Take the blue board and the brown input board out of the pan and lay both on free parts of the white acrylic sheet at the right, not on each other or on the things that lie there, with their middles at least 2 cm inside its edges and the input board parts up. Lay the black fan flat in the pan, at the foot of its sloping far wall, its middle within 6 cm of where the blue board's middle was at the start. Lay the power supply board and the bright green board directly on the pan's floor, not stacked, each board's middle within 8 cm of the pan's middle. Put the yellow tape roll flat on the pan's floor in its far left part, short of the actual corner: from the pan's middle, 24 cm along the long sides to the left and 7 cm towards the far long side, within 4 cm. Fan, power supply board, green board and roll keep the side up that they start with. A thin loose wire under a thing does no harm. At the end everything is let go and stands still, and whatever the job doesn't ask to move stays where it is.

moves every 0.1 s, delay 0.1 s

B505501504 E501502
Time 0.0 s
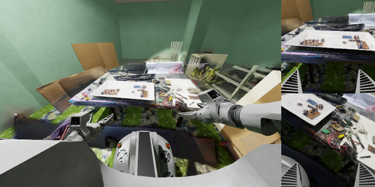C534 R574590342497565576589468531119e631556229 L442601340498538593600500502118e409546185 E500533

B510501505
B514502507
B519502508
B521503508
B521503509
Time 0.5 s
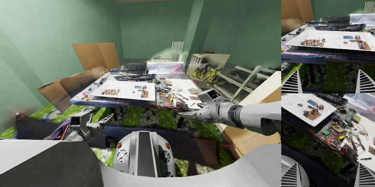C534 R572589340496565576589468532119e629554227 L440599338498538593600500503118e407545183 E500533

B522503509
B522503509
B522503509
B522503508
B522503508
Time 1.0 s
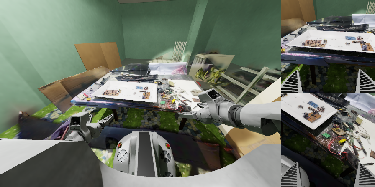C534 R574587338497565576590468531119e630552224 L442597337499538593600500501118e407543183 E500533

B522503508
B522503508
B522504509
B522504509
B522504509
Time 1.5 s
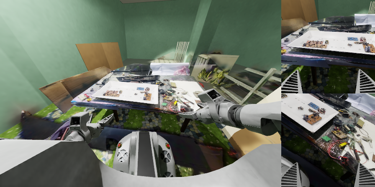C533 R572590343496565576589468532119e630555229 L440600340497538593600500503118e408546185 E500533

B522503508
B522503508
B522503508
B522503508
B522503509
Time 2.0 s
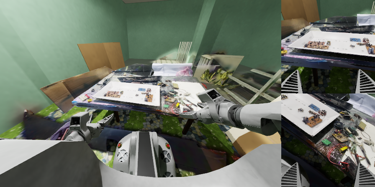C533 R570589340497565576590468531119e626554226 L438599340499538593600500501118e403545185 E500533

B522503509
B522503509
B522504508
B522504508
B522504508
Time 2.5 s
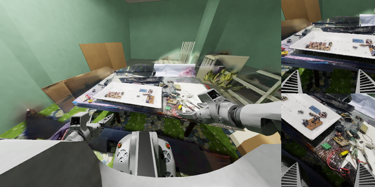C533 R572585343497565576589468531119e629551229 L440596341498538593600500502118e407541186 E500533

B522503508
B522503509
B522503509
B522503509
B522503509
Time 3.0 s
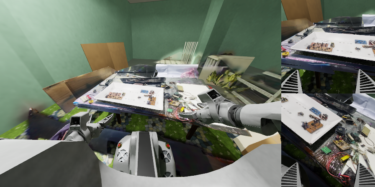C534 R575590342497565576589468532119e632556228 L443601340498538593600500502118e410546185 E500533

B522503508
B522503508
B522503508
B522503508
B522503508
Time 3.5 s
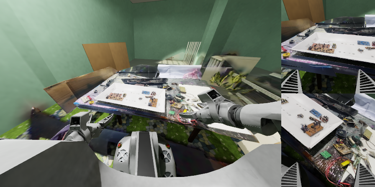C534 R572590342496565576589468533119e630556229 L440601339497538593600500503118e408546184 E500533

B522503508
B522503509
B522503509
B522503509
B522503508
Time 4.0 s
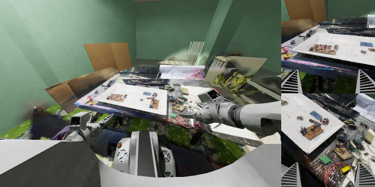C533 R571589341497565576589468531119e628554228 L439599340498538593600500502118e406545185 E500533

B522503508
B522504508
B522504508
B522503509
B522503509
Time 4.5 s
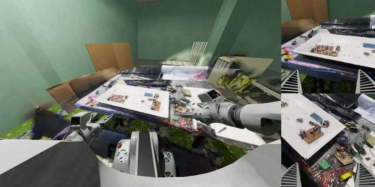C534 R567590341497565576589468531119e624555228 L435600340498538593600500502118e401546186 E500533

B522503509
B522503509
B522503508
B522503508
B522503508
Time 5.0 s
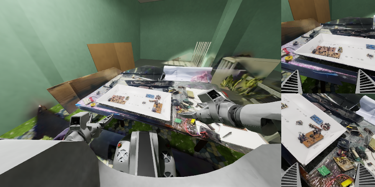C533 R571587338497565576590468531119e627553224 L439598337499538593600500502118e404544183 E500533

B522503508
B522503509
B522503509
B522503509
B522503508
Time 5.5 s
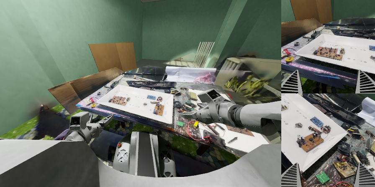C534 R571591342497565576589468531119e628556228 L439601341498538593600500502118e405547186 E500533

B522503508
B522503508
B522503508
B522503509
B522503509
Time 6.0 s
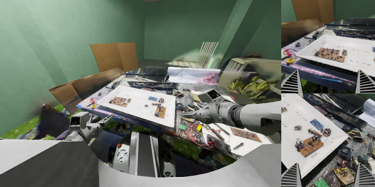C533 R571588342496565576589468532119e629553229 L439598339497538593600500503118e407544184 E500533

B522503509
B517502506
B513502503
B508501501
B505501501
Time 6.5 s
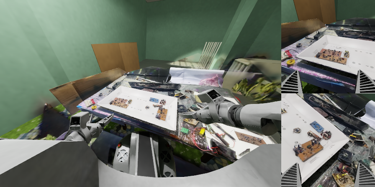C533 R573589340496565576589468533119e631555226 L441599336497538593600500504118e410545181 E500533

hold
hold
hold
hold
R496504506503500502489 L494502504499500500460
R491508512507501504489 L487504509499501500460
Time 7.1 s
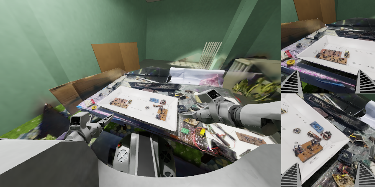C533 R573592338497564577590467530113e627558220 L440602337499538592600500501099e405548183 E500533

R489507512509501505500e480522469 L481505513498501500460
R489504511510501505500e476517460 L476508515497501500484
R489509506508501506500 L472509520497502500492
R490508506508501506500 L468510523496503500500
R490509509509501506500 L465510526495504500500
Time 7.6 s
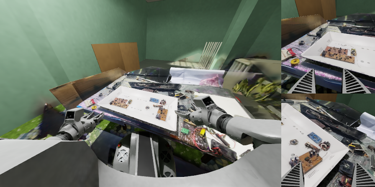C533 R568594345495549587592469523107e618567208 L427606346502544590600500498057e401551189 E500533

R488512510510502507500e495486476 L463511528494505500500
R486516515508505506500e503503507 L462511529493505501500
R483518520505507505500 L462510529493505501500
R482510531504510504500 L462510529493505501500
R483507537502512504500 L460510529492505502500
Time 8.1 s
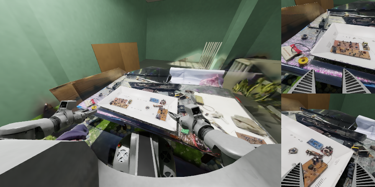C533 R560606351500541591597478510107e608575209 L407613359509555583600499490057e390551206 E500533

R480507544500513505500e435576558 L460510529492506502500
R477507549498514507500e400574548 L461510530493505502500
R473513549495514510500 L463512532493504502500
R470519547492513511500 L466515533494504502500
R472525546490509511500e402511550 L472514533496504502500
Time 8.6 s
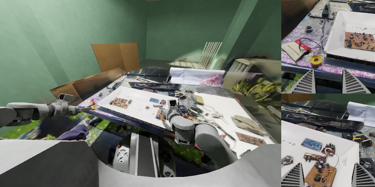C533 R549618374516552584599490487107e572601236 L389623374515567573598498481057e380543230 E500533

R473528546489506511500 L479513532497503502500
R484525541491504508500 L487511529498502503500
R489521535494501506500 L494507527499502502500
R495517526496500504500e481494523 L498504522
R499512521498500503500e484494514 L498500519e501509515
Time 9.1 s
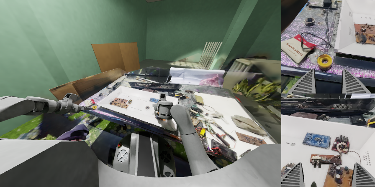C533 R544630391514563576599498483107e550601253 L385631384516571569598499478057e378538246 E500533

R496507510 L499498512e501511506
R499502504 L500495507
R500499502 L499498502
R500498501
hold
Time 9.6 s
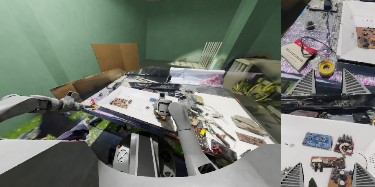C533 R543632393513564576599500484107e547600256 L385630387516570570597500478057e379540249 E500533

hold
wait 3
R502503510 L500508507
R503508520 L500514514499500500500
R505510523500501500500 L498507523
R505509523e497496514 L498500527e504517517
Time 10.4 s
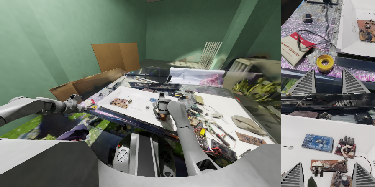C533 R544634399512564576599500484107e547600259 L386639389516572567597499478057e379543253 E500533

R504510518e496497510 L499499523e505520512
R500512513 L503504517
R501512508 L501505513
R502511504 L500504511
R500509502 L501501509
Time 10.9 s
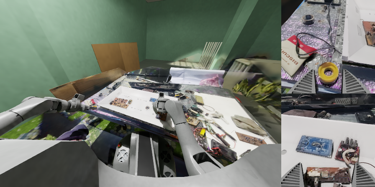C533 R546640405513564576598500483107e547599263 L386642396516571568597500478057e381548259 E500533

R499508500 L501502506
R498505499 L500500504
R499503499 L500499502
R498502499 L500498502
R498502499
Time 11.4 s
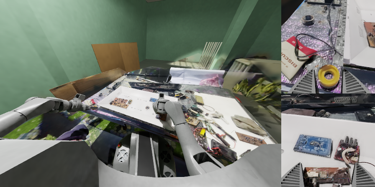C533 R546641405513564576598500483107e548599263 L386642398516571569598500478057e382549261 E500533

R498502499
hold
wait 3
R500501500
R500502500
R500502500
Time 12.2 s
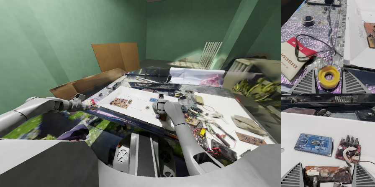C533 R545642405513564576599500483107e548599263 L386642398516571569598500478057e382549261 E500533

R500502500
R500503500
R500503500
R500503500e495499497
R500500500
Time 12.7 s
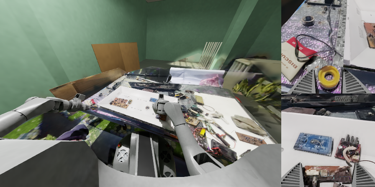C533 R546642406513563576599499483107e548599263 L386642398516571569598500478057e382549261 E500533

R500500500500500500500
R501500500
hold
R501499500500500500473 L500500500500500501471
R501498500500500500473 L500500500500500501471
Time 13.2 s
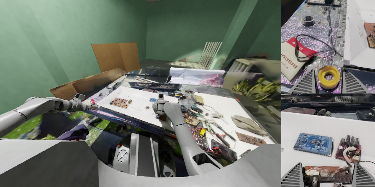C533 R545642406513563576599500483097e547599262 L386642398516571569598500478045e382549261 E500533

R503499500500500500484 L500500499500500500484
R503500500500500500484 L500501499500500500484
R502500500500500500484 L500500500500500500484
hold
hold
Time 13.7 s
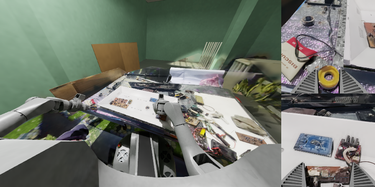C533 R546642406513563576599500483097e547599263 L386642398516571569598500478045e381549261 E500533

R500488500 L496496501
R500476500 L493492503
R502460499501501500490 L493483503
R504451498503501500490 L494477502
R516451487507500500490 L497469502
R529455475509499499490 L499467500
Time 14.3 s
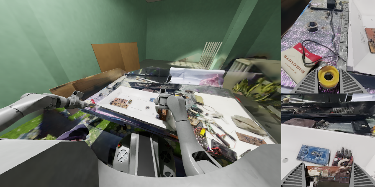C533 R549623404514559579599500483097e548599260 L383633399515570569598501478045e381546261 E500533

R543477463508500498490 L502461501e498492497
R548494457508500498490 L504458502e498494498
R551502454505499499490e555508438 L517467512
R551504453502499499490e553500441 L527473522
R551503455 L536480531
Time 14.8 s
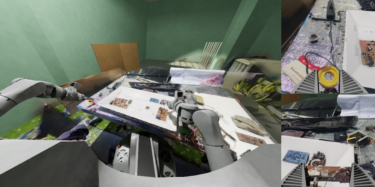C533 R573616383515549586599500483097e565602237 L388618402515572568598501478045e381543264 E500533

R547504455 L539486534
R546504454 L542490535
R546505454498499500490e533477446 L540491536
R546506454497499500490e530473448 L540493535
R546505454497499500490 L539494534
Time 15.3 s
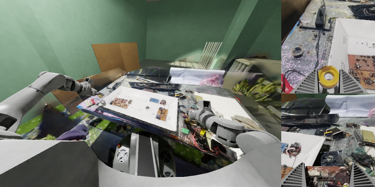C533 R599616361515550585599499483097e581594212 L407617417515571568597501478045e387549278 E500533

R546505454496499501490 L540495534
R546506454496499501490 L541495534
R547506454496500501490 L541495533
R548507453496500501490 L541496533
R549506454496500501490e509465467 L540497533e524494534
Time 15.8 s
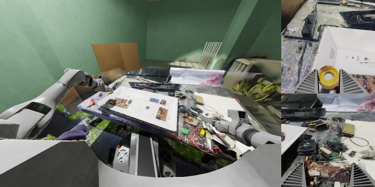C533 R623616339513554583599499485096e588579192 L426617433515571569598501478045e397552294 E500533

R550506454496501501490e509465472 L541496533e525490534
R550505454496500501490 L539494533
R551504455496500501490 L539496532
R553504454496501501490 L532506527
R553503455496501501490 L527512522
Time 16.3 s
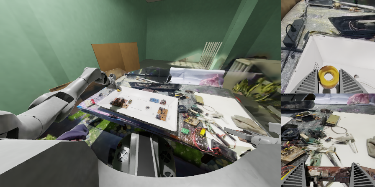C533 R648618316511560579599500486096e592565181 L444620446515571569598501478045e410550308 E500533

R552504456496501500490 L519518515
R551505457497500500490 L514521510
R543514464 L507521505
R537523471498501499490 L505520502
R522529483 L502519501
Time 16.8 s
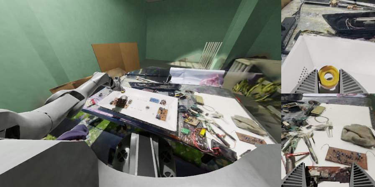C533 R671623296511564576599500485096e595560179 L449630451515570569598500478045e417551313 E500533

R513530492e500516510 L502518500
R506526498e498516510 L501515500
R503523501 L501514500
R501519502 L501512500
R500516502 L501511500
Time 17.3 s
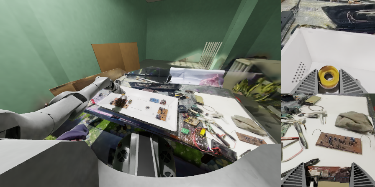C533 R674637293512564576599500485096e595565182 L450638451515570569598500478045e420552313 E500533

R500512502 L501509499
R500510502 L501507499
R500508502 L501506500
R499506502 L501505500
R499503502 L501502500
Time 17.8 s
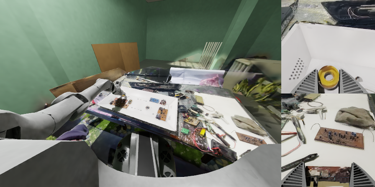C533 R674641293512564576599500485096e595567183 L450641451515571569598500478045e421553313 E500533

R499502501
hold
hold
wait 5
R500500500500500500514 L500501500500500500514
R500500500500500500514 L500501500500500500514
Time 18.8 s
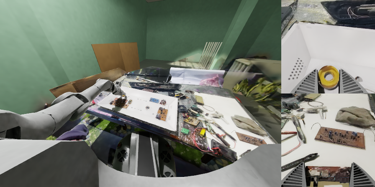C533 R674642293512564576599500485097e595568184 L450641451516570569597500478045e421553313 E500533

R500500500500500500512 L500500500500500500512
hold
hold
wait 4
R500487500 L499489498
R500474500 L499477497
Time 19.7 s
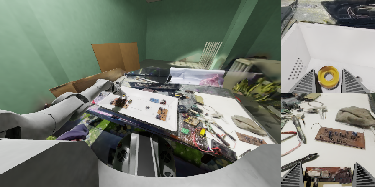C533 R674641294512564576599499485108e595566183 L450640451516571569597501477056e419553312 E500533

R497459503499497500500 L496464493
R492453505499494501500 L494457488
R476459521499488501500 L486454476501500500500
R461468534498483500500 L479455465502500500500
R452482545498479500500 L470471452502500500500
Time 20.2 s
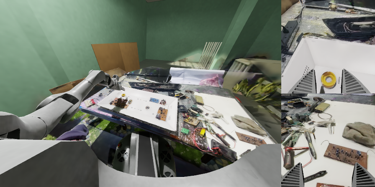C533 R660618303498565576600500503108e599556185 L444612443518568571597499476056e402553304 E500533

R449495549498477500500 L466484444502501500500
R448502550498474499500 L464494441502501501500
R449500552498473499500 L465497443
R450500553499473499500 L471502450500500501500
R449499553499474498500 L476502457e475485455
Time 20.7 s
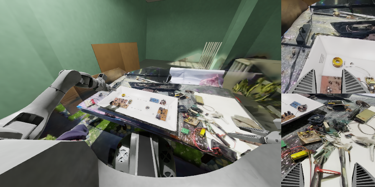C533 R637619325468567567591501542108e614554200 L428604421518564575597500476056e387556283 E500533

R451503552500476498500 L484503467e480481465
R452507551500478498500 L482499476
R462511543500483498500 L492500487
R468511537501487499500 L499503494
R478511528502491499500 L502500498e496491496
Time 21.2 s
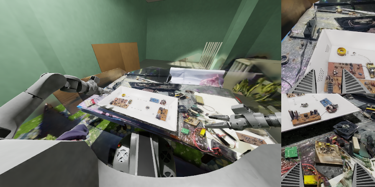C533 R618630345448570549570502571108e629555224 L423607408516565574598501478056e384553268 E500533

R486507523502494499500 L502499499e496490496
R494501515 L498498500
R500495510
R500497504
R500499502
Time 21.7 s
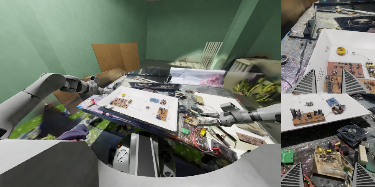C533 R614632350446570547566500575108e631554233 L423607408517565574597500477056e383551267 E500533

R500499502
R500499502
hold
hold
hold
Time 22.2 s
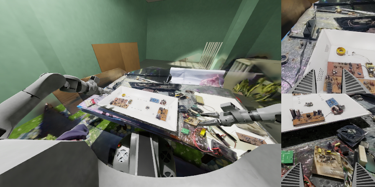C533 R614631351446569547566500575108e631554233 L423607408517565574597500477056e383551267 E500533

R493505504501501500485
R486510507501501500485
R484512508500500500493
R488512509e496513506
R492510509e495517505
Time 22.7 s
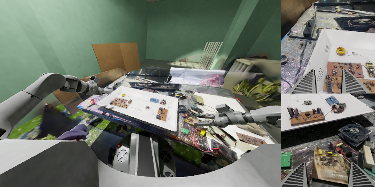C533 R609638353447570548567500575091e631555234 L423607408517565574597500477056e383551267 E500533

R495507509
R498507506
R501508504
R501505503e493515500
R501504502e492517499
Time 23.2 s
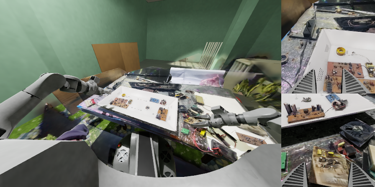C533 R608642355447570548566499575091e629560236 L423607408517565574597500477056e383551267 E500533

R499501501
hold
R500502498
R500502498
R500502497
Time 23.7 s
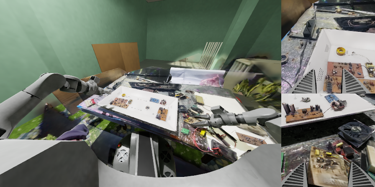C533 R608642356446569549567499574091e628563236 L423607408517565574597500477056e383551267 E500533

R500502498
hold
hold
R500500500500501500474
R500500500500501500474
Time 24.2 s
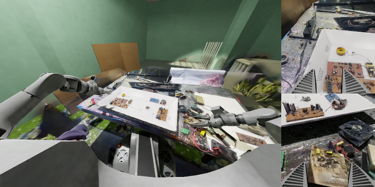C533 R608643355446569548567500574082e628563235 L423607408517565574597500477056e383551267 E500533

R501500500500500500485
R501499501500500500485
R500499501500500500485
hold
hold
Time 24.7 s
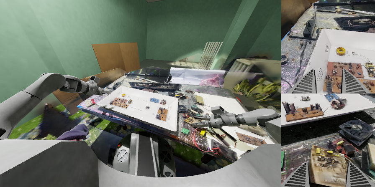C533 R608643355447569548567500574081e628563234 L423607408517565574597500477056e383551267 E500533

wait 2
R506494492
R512488485
R510474483
R506463484500500501490
R488459492500499502490
R473459499500499503490
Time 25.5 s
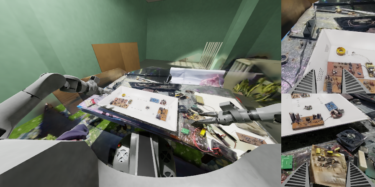C533 R609623352446567550567499574081e629559231 L423607408517565574597500477056e383551267 E500533

R454471511501498503490
R443488518502498504490
R438495523503498504490
R438495526503498503490
R438495527503497503490
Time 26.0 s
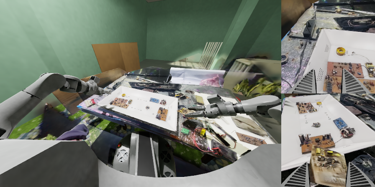C533 R583619360440563550565501576081e629559234 L423607408517565574597500477056e383551267 E500533

R439493528504497503490
R440489531505497502490e499506533
R440487532505497502490e494516537
R439480538506497502490
R439477540506497502490
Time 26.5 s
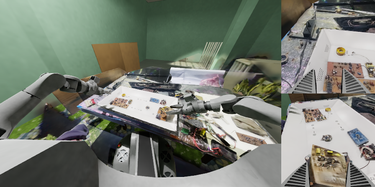C533 R548623372435559547560503580081e626565252 L423607408517565574597500477056e383551267 E500533

R439476541506498502490e471538545
R436479539505498502490e464538546
R433485533502498501490
R434486533501498499490
R436487533499498497490
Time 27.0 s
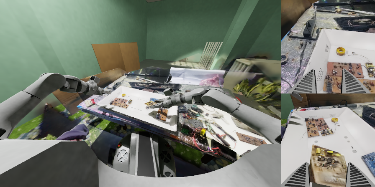C533 R520620385433559546557501582081e612576273 L423607408517565574597500477056e383551267 E500533

R436489532498498495490
R445498529498499494490
R452507524498499494490
R468518516498499496490
R479523511499499497490
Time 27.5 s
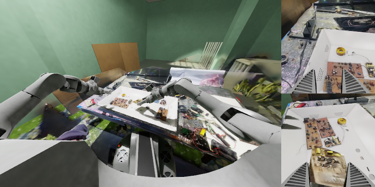C533 R496627397439569540555500584081e591579294 L423607408517565574597500477056e383551267 E500533

R489525507
R492521503
R496519502
R497519499
R497514499
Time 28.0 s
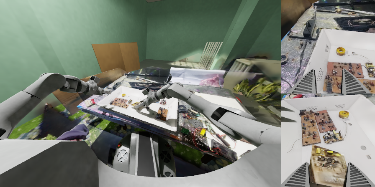C533 R494637399440569540555499584081e587580295 L423607408517565574597500477056e383551267 E500533

R497512499
R497509499
R498507499
R498504499
R498502499
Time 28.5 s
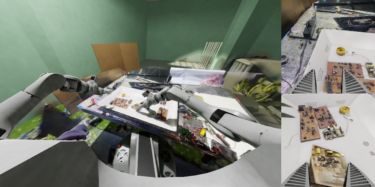C533 R494641399440569540555499584081e586581294 L423607408517565574597500477056e383551267 E500533

R497501499
R497500499
R498500499
hold
hold
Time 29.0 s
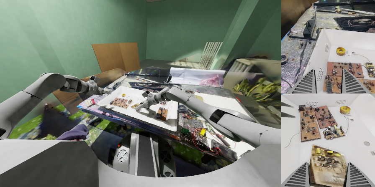C533 R494641399440569540555499584081e586581294 L423607408517565574597500477056e383551267 E500533

hold
hold
R500500500500500500514
R500500500500500500514
R500500500500500500512
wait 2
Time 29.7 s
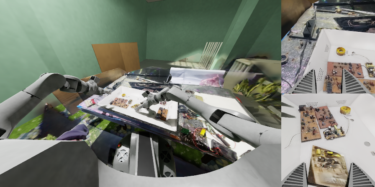C533 R494641399440569540555499584093e586581294 L423607408517565574597500477056e383551267 E500533

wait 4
R501488500
R502476500
R513463505
R524457509501499498500
R545465515504497495500
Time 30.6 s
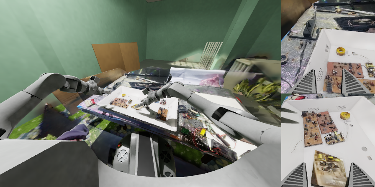C533 R499628399440570538552498585093e592576296 L423607408517565574597500477056e383551267 E500533

R560474520507496493500
R571487523509495491500
R571493522509494491500
R572496523509495491500
R570496522509496492500
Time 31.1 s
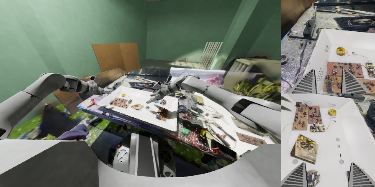C533 R527623407445572542542481589093e604568295 L423607408517565574597500477056e383551267 E500533

R558500521507497494500
R548504520505497495500
R525509518503498497500
R509512517503500499500
R498507509
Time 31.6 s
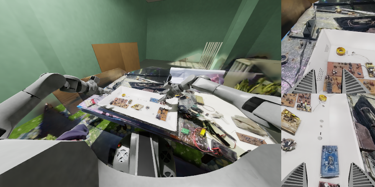C533 R546627415449573545536471589093e609564293 L423607408517565574597500477056e383551267 E500533

R499501504
R501500502
R501500502
R501500502
R501499502
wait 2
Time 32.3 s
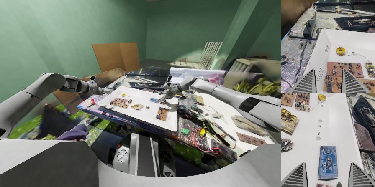C533 R546628416448572546536470588093e606566295 L423607408517565574597500477056e383551267 E500533

R493505506499500500465
R486511510498500500465
R480510511498500501483
R479509511498500502500
R484509510
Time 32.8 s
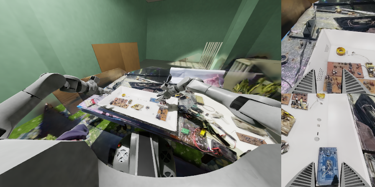C533 R541633420449574544538473589057e601567299 L423607408517565574597500477056e383551267 E500533

R488509508
R493509505
R495508504
R498506503
R499504503
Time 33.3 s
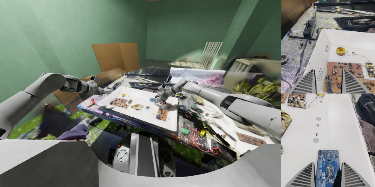C533 R538638423448573544537474589057e595568302 L423607408517565574597500477056e383551267 E500533

R499502502
hold
R499498501
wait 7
R500501500
hold
R500502500
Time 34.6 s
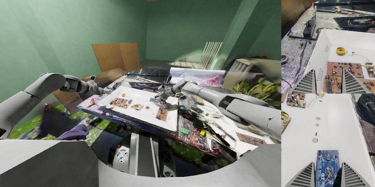C533 R537639423448573544537473589057e594568302 L423607408517565574597500477056e383551267 E500533

R500503500
R501503501
R501503501
R500502500
R500500500
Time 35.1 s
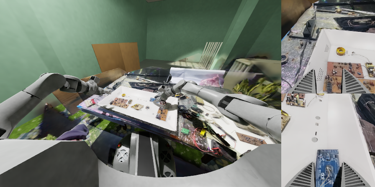C533 R538640424448573544537473589057e594568302 L423607408517565574597500477056e383551267 E500533

hold
R500500499
hold
hold
R503501499
R503501500
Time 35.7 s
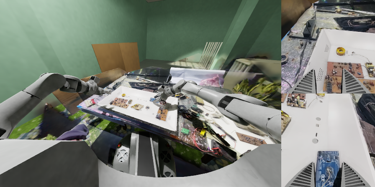C533 R537639424448573544537473589057e594568302 L423607408517565574597500477056e383551267 E500533

R502501500
hold
hold
hold
R500501500500500500478
R500502500500500500478
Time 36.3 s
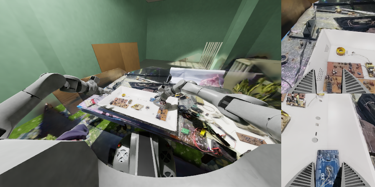C533 R537639424448573544537473589047e594568302 L423607408517565574597500477056e383551267 E500533

R500502500500500500489
R500501500500500500489
R500501500500500500489
hold
R500498499
R499494497
R497492491495500502490
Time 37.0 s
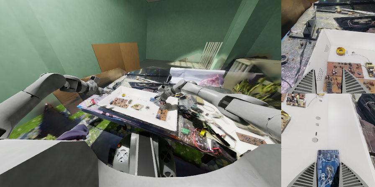C533 R537639422448574542537475589047e594568303 L423607408517565574597500477056e383551267 E500533

R495491487492500504490
R494489489492500504490
R492491489493500504490
R494494494496500503490
R496495499
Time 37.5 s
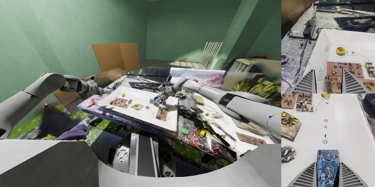C533 R536637416444576534538487592047e594566304 L423607408517565574597500477056e383551267 E500533

R497495501
R497496501
R497496501
R497496501
R498497501
R499498501
hold
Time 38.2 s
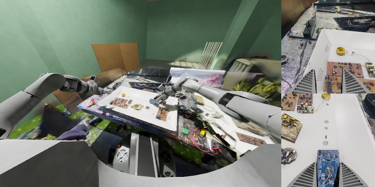C533 R535636417444575534538487592047e595565304 L423607408517565574597500477056e383551267 E500533

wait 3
R500487500
R500475499
R509463495500502500490
R517458490500503500490
R533467480500513501490
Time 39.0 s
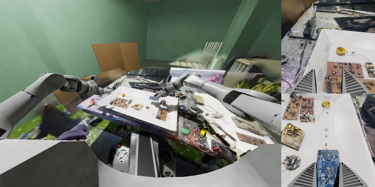C533 R536622415443574535539487591047e601564300 L423607408517565574597500477056e383551267 E500533

R544477472501522501490
R554502460499526500490
R555516455498526501490
R553524454498526500490
R549526454498525500490
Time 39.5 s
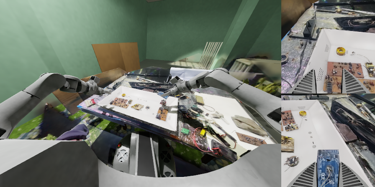C533 R558609403459567562576487564047e617567277 L423607408517565574597500477056e383551267 E500533

R546527451498525501490
R545527450498525501490
R544528447497525501490
R545524448498526502490
R547520448499525503490e487520440
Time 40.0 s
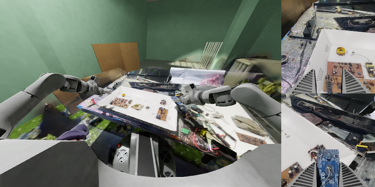C533 R584612383491564576597489521047e618577249 L423607408517565574597500477056e383551267 E500533

R547516449500524503490e489511439
R550513451499522501490
R549512451499520502490
R550509453499518502490
R550509453499516502490
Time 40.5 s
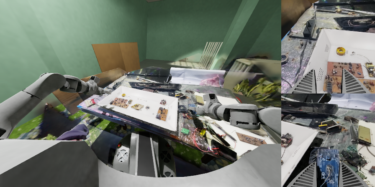C533 R610615361518563576598492483047e610583224 L423607408517565574597500477056e383551267 E500533

R550508453498513502490e489491453
R551508453498511502490e491486455
R550508454497508502490
R551508453497507502490
R552509452496505502490
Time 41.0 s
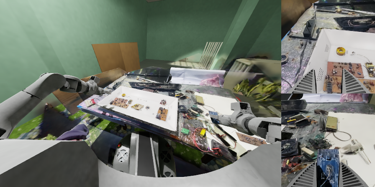C533 R636614340529564571594496466047e605578204 L423607408517565574597500477056e383551267 E500533

R552510452495504502490
R553510452494504502490
R553509452495503502490
R553508452495502502490e506469476
R553507453495501503490e509467480
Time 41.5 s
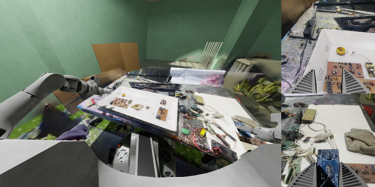C533 R665616315529570566592499461047e605566191 L423607408517565574597500477056e383551267 E500533

R554506454495501502490
R554505455495501502490
R553506456495500502490
R553507457495500501490
R544516464496500501490
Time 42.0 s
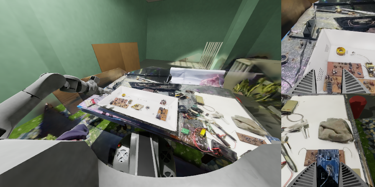C533 R689618295526575561592500461047e609555186 L423607408517565574597500477056e383551267 E500533

R536524471e505504507
R522532481e501514509
R512532492499501501490
R506528498
R503525500
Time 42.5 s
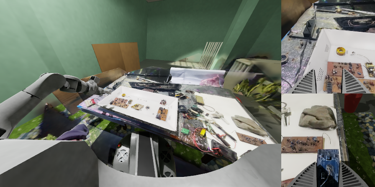C533 R700631286526576559591500460047e611556189 L423607408517565574597500477056e383551267 E500533

R501522501
R500518501
R500514501
R500513500
R500510500
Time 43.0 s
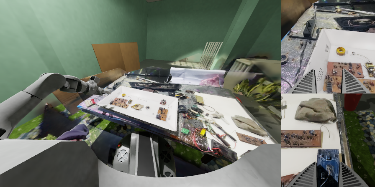C533 R700639286526576559591501460047e610559190 L423607408517565574597500477056e383551267 E500533

R499508500
R499505500
R500504499
R500503499
R499503499
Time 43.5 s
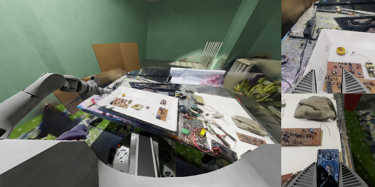C533 R700640286526576559591501460047e610560191 L423607408517565574597500477056e383551267 E500533

R499503500
R499503500
R499502500
hold
hold
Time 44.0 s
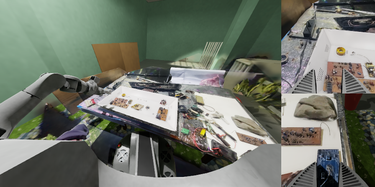C533 R700641286526576559592500460047e610560191 L423607408517565574597500477056e383551267 E500533

R500501500500500500514
R500501500500500500514
R501500500500500500511
hold
hold
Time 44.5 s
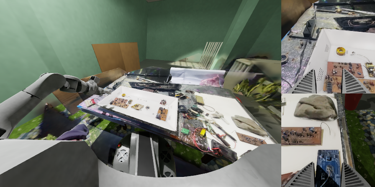C533 R700641286526577559592500460058e610560190 L423607408517565574597500477056e383551267 E500533

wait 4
R499488500
R499476500
R495463500500497500500
R491458500500495500500
R473461506500490500500
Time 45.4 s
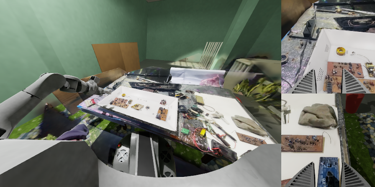C533 R698625288523575561594499466058e611555188 L423607408517565574597500477056e383551267 E500533

R456466512500486501500
R444481517500482501500e494496491
R439495520501479500500e492505495
R438500523502477501500
R437501524502475501500
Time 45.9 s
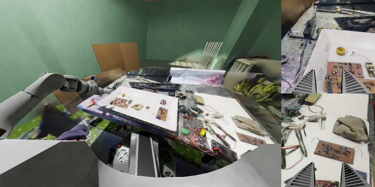C533 R672618298502575567600500497058e610552186 L423607408517565574597500477056e383551267 E500533

R438501524502474500500e503506507
R437501524502473500500e506511512
R437499527503473501500
R437499528503472501500
R438500526502472500500
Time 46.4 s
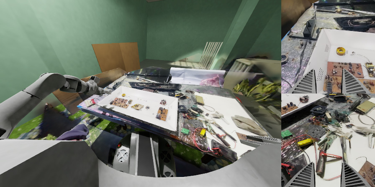C533 R640620310470572562590500543058e614554191 L423607408517565574597500477056e383551267 E500533

R438500526502473500500
R438501526502474501500
R438501526502475501500
R441506526502478501500
R444511525501480501500e520491539
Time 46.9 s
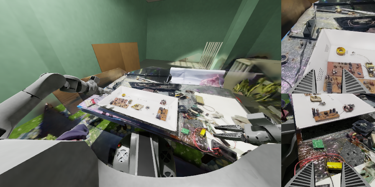C533 R609622322444570545563500578058e623554206 L423607408517565574597500477056e383551267 E500533

R457514522501485500500e518488535
R465517517501489500500
R475516512500493500500
R482511512501495500500
R490505508501497501500
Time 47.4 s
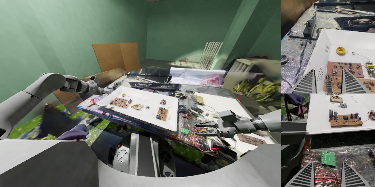C533 R593631329437570534547500588058e629552219 L423607408517565574597500477056e383551267 E500533

R497499505
R500498503
hold
R498499500
R498499500
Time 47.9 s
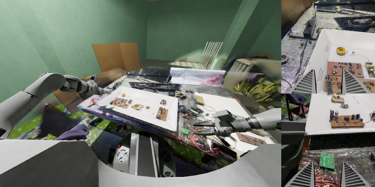C533 R592631331436569534546500589058e630552221 L423607408517565574597500477056e383551267 E500533

hold
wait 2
R491505504500501500496
R483510507
R480511509
R481511510
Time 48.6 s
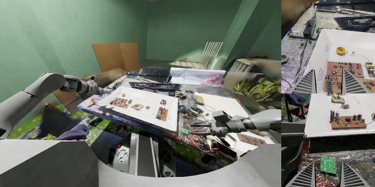C533 R586635333436569534547500588054e630552222 L423607408517565574597500477056e383551267 E500533

R486512509
R490512507e498509506
R495510506e497512503
R499507507
R502507505
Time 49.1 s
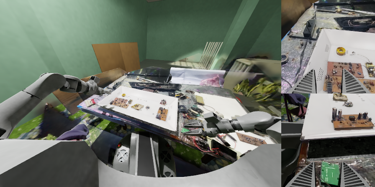C533 R581641335436569533547501588054e630555225 L423607408517565574597500477056e383551267 E500533

R503507503
R502503503e497508499
R502501503e497507498
R502499502
hold
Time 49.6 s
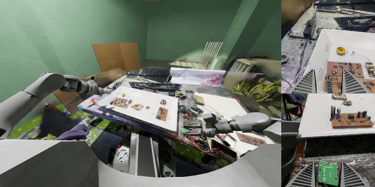C533 R581642336436569534547500588054e629557226 L423607408517565574597500477056e383551267 E500533

R502501499
R502501499
hold
R501500500500500500470
R500500500500500500469
R500500501500500500487
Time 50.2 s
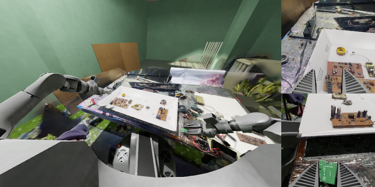C533 R581642335436569534547500588038e629557226 L423607408517565574597500477056e383551267 E500533

R501500501500500500487
R500500500500500500487
hold
hold
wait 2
R500488500
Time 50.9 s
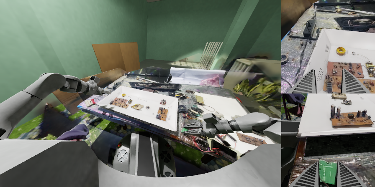C533 R581641336436569534547500588038e629557225 L423607408517565574597500477056e383551267 E500533

R500476500
R497465500502501504490
R495458500503501509490
R483457514507501516490
R472458528511501521490
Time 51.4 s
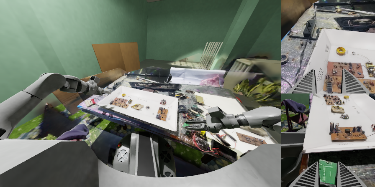C533 R578624338429559538547501588038e628558225 L423607408517565574597500477056e383551267 E500533

R464471542510501517490
R460482551508502511490
R458486557506502504490
R458486558504501500490e496516544
R457486558502501497490e491520547
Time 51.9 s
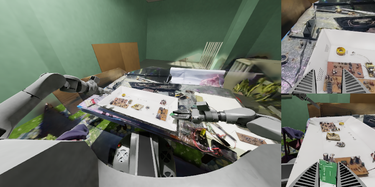C533 R556620358420543543549503587038e626565239 L423607408517565574597500477056e383551267 E500533

R456484560502502496490
R456483559501502495490
R455483559500502494490
R454483559499502494490
R453483558499502494490
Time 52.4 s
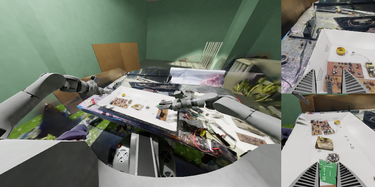C533 R534620383427553543551502586038e616574265 L423607408517565574597500477056e383551267 E500533

R453484558498502493490
R451485557498502493490
R451486556498502493490
R451489553498502494490
R457499546498501495490
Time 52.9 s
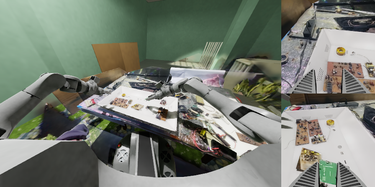C533 R511620411437566541555500584038e593574297 L423607408517565574597500477056e383551267 E500533

R463510538498500496490
R474519525
R481522515500500499490
R490526507
R493524504
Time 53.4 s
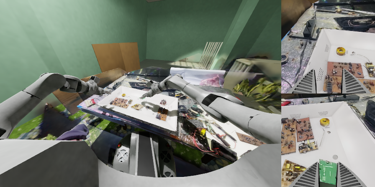C533 R502630420440569539555500584038e578570307 L423607408517565574597500477056e383551267 E500533

R497521502
R498520500
R499516500
R499513500
R499510500
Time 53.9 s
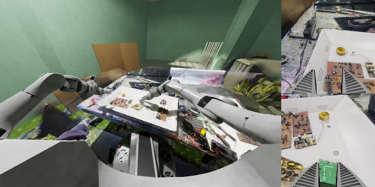C533 R502638421439569540555500584038e574572307 L423607408517565574597500477056e383551267 E500533

R499509499
R499506499
R499504500
R500502500
hold
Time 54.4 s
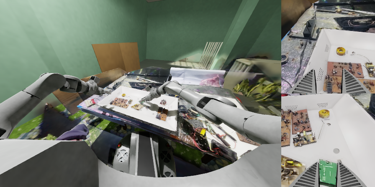C533 R501640421439569540555500584038e574572306 L423607408517565574597500477056e383551267 E500533

hold
hold
hold
hold
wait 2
R500500500500500500514
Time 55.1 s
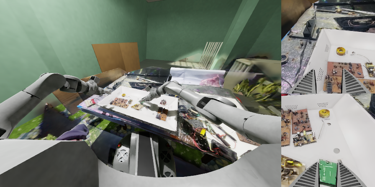C533 R501640421440569540555500584038e574572306 L423607408517565574597500477056e383551267 E500533

R500500500500500500514
R500500500500500500511
hold
hold
hold
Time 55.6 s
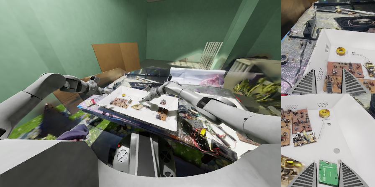C533 R501640421440569540555500584049e574572307 L423607408517565574597500477056e383551267 E500533

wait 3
R500489500
R500477500
R504463500500500499500
R507452501500499499500
R523451495499497497500
R538453490499495495500
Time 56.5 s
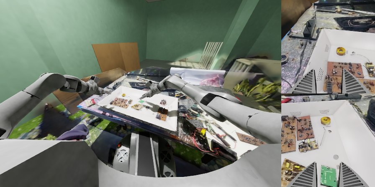C533 R504624419441571538552498585049e581567308 L423607408517565574597500477056e383551267 E500533

R554469487499494493500
R563484485500494491500
R567492484500493490500
R566493483500492490500
R566492484501492490500
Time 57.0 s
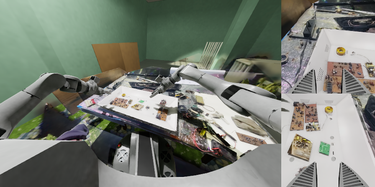C533 R536616408449581528538492592049e600557305 L423607408517565574597500477056e383551267 E500533

R565492484502492490500
R565493483502492489500
R565494482502492489500e533477483
R564493482502492490500e532476480
R565488485503492490500
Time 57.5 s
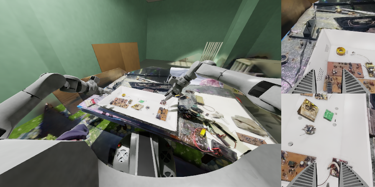C533 R568615398461589523521484596049e615549296 L423607408517565574597500477056e383551267 E500533

R565490484504493490500
R563493482503494491500
R562498481502494492500
R559501482502495493500
R548511486502497495500
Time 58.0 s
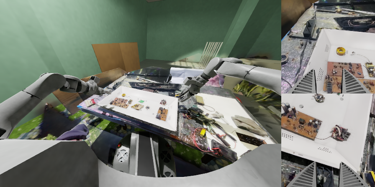C533 R595613391471593525508477597049e624545287 L423607408517565574597500477056e383551267 E500533

R536521489501498496500
R519525495500498497500
R507523499
R499513501e500498500
R498504500e501496499
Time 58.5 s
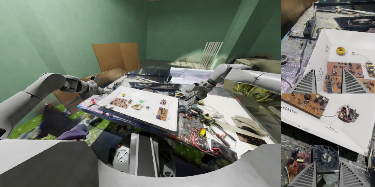C533 R605626386475594523504477597049e626545282 L423607408517565574597500477056e383551267 E500533

R498491506
R499494504
R499495503
R499495503
R499496502
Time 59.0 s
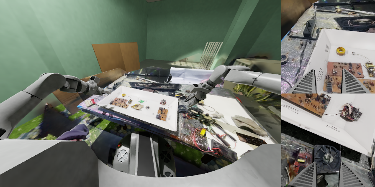C533 R604624388475594524504476597049e627544282 L423607408517565574597500477056e383551267 E500533

hold
hold
hold
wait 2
R500500500500500500540
R500500500500500500540
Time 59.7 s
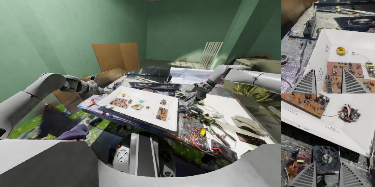C533 R604623388475594524504476597066e627544282 L423607408517565574597500477056e383551267 E500533

R500500500500500500530
R500500500500500500513
R500500500500500500506
hold
hold
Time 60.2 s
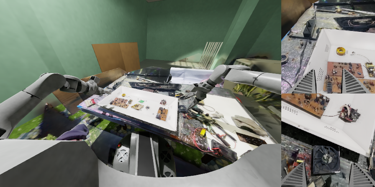C533 R604623388475594524504476597095e625545284 L423607408517565574597500477056e383551267 E500533

hold
R497511503497500500500
R493522506493500500500
R489528507491499500500
R488528507491498500500
R490524505493498499500
R491521504494499499500e476501525
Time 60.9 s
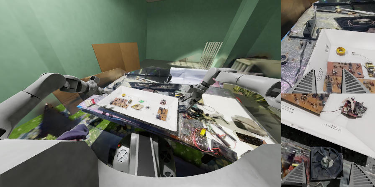C533 R602634391474596513505488599095e617548295 L423607408517565574597500477056e383551267 E500533

R495518501496499500500e483499517
R496509506499499500500
R498509503
R497510500
R499507499
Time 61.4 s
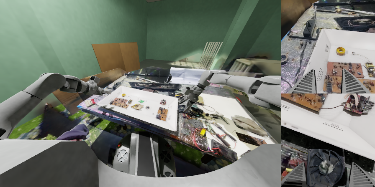C533 R600640392474596509504492600095e611549301 L423607408517565574597500477056e383551267 E500533

R500506497
R500505498
R500505498
R500504498
R500504498
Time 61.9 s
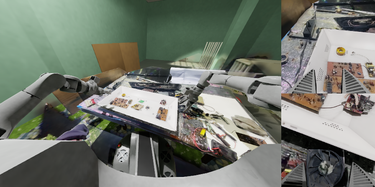C533 R600640392474596509504492600095e610550301 L423607408517565574597500477056e383551267 E500533

R500503498
R500502499
hold
hold
hold
R500500500500500500474
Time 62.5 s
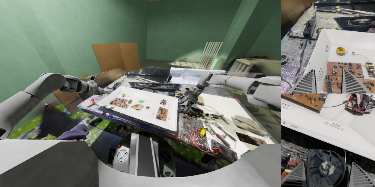C533 R600641392474596508504492600095e610550301 L423607408517565574597500477056e383551267 E500533

R500500500500500500474
R500500500500500500488
R500500500500500500489
R500500500500500500489
R500500500500500500489
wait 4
R500496498
R501493496500500498490
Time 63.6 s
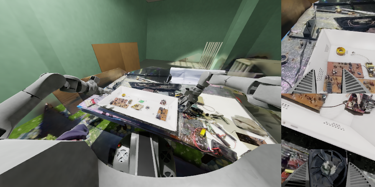C533 R600641392474596508503492600081e612549300 L423607408517565574597500477056e383551267 E500533

R503487488500505499490
R503483482500509500490
R504480484500506501490
R502477489501502501490e519481484
R503471495505501500490e521478479
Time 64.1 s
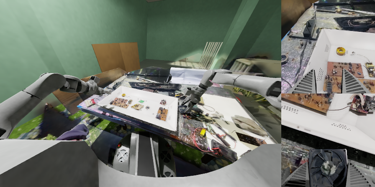C533 R600636383476597508509494599081e621545291 L423607408517565574597500477056e383551267 E500533

R507463504510501499490
R495458508513503500490
R484456510514505500490
R463468517508506500490
R448484522502507500490
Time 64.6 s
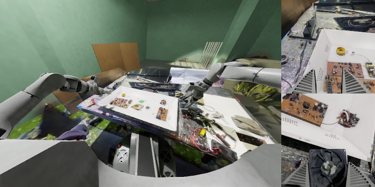C533 R592619388480594527516476596081e625539286 L424607408517565574597500477056e383551267 E500533

R434493527501507501490
R431495527501507501490
R432497526500507501490
R432497526500508501490
R432498526500508501490
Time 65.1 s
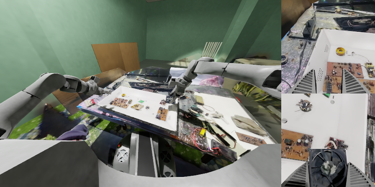C533 R564618401483594530528475593081e612540301 L423607408517565574597500477056e383551267 E500533

R431499525500507501490
R438506521499505501490
R444512517499504502490
R459521511494504503490
R472528505489503505490
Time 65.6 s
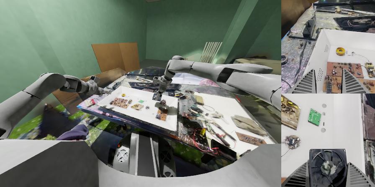C533 R538623413484594529538478590081e589544316 L423607408517565574597500477056e383551267 E500533

R483528502489501505490
R488525500491500504490
R492521498495499503490
R495518499
R498515498
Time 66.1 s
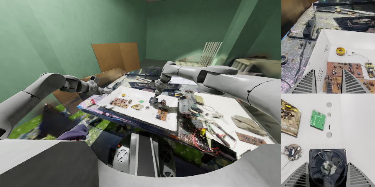C533 R534635413479596518539492592081e574547320 L423607408517565574597500477056e383551267 E500533

R498512499
R498509500e492502500
R499506501e493501500
R499503500
R498501499
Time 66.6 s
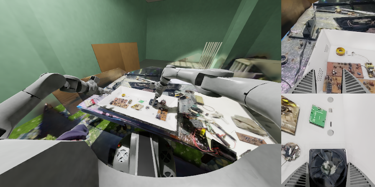C533 R534640413479596517539492592081e572549319 L423607408517565574597500477056e383551267 E500533

Re496498501
Re496498501
Re496498501
Re496498501
Re496498501
Re496498501
Re496498501
R500499501499501500514e495499501
R500499501499501500514e495499501
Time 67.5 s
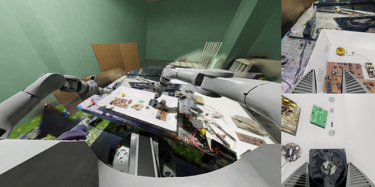C533 R534640413479596517540492591082e572549319 L423607408517565574597500477056e383551267 E500533

R498499500500500500511
R498500499
hold
hold
hold
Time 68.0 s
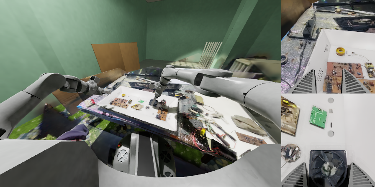C533 R534640413479596517539492592092e572549320 L423607408517565574597500477056e383551267 E500533

hold
hold
R500489499
R501478499
R503464498501500502500
R504456496502501503500
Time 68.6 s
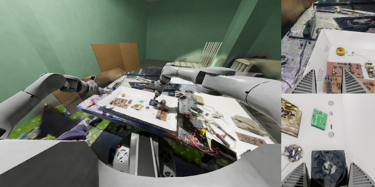C533 R533633412478596517539492592092e577547319 L423607408517565574597500477056e383551267 E500533

R506456490504504505500
R506459484506506507500
R510471473507507508500
R512482465507507508500
R513494460505506506500
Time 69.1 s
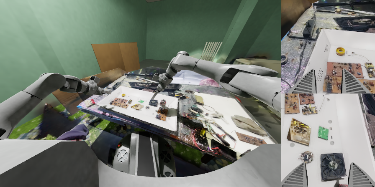C533 R533612403468589531548488587092e597546312 L423607408517565574597500477056e383551267 E500533

R512502458504505505500e538522464
R509505464503504503500e529515470
R510504473503503501500
R506502486
R504504494
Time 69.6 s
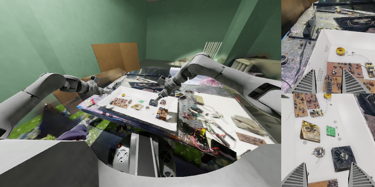C533 R535612388465586538554486583092e610554299 L423607408517565574597500477056e383551267 E500533

hold
hold
hold
hold
hold
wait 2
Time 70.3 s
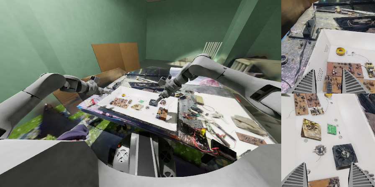C533 R536612388465586538554485583092e611554298 L423607408517565574597500477056e383551267 E500533

hold
hold
hold
hold
hold
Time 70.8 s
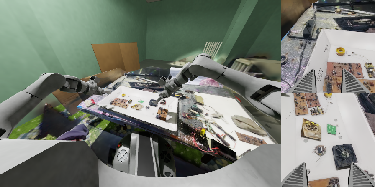C533 R536612388465586538554485583092e611554298 L423607408517565574597500477056e383551267 E500533

hold
hold
hold
hold
hold
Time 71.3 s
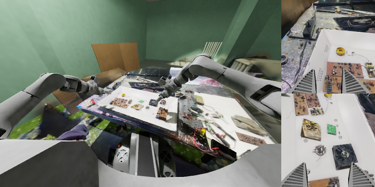C533 R536612388465586538554485583092e611554298 L423607408517565574597500477056e383551267 E500533

done
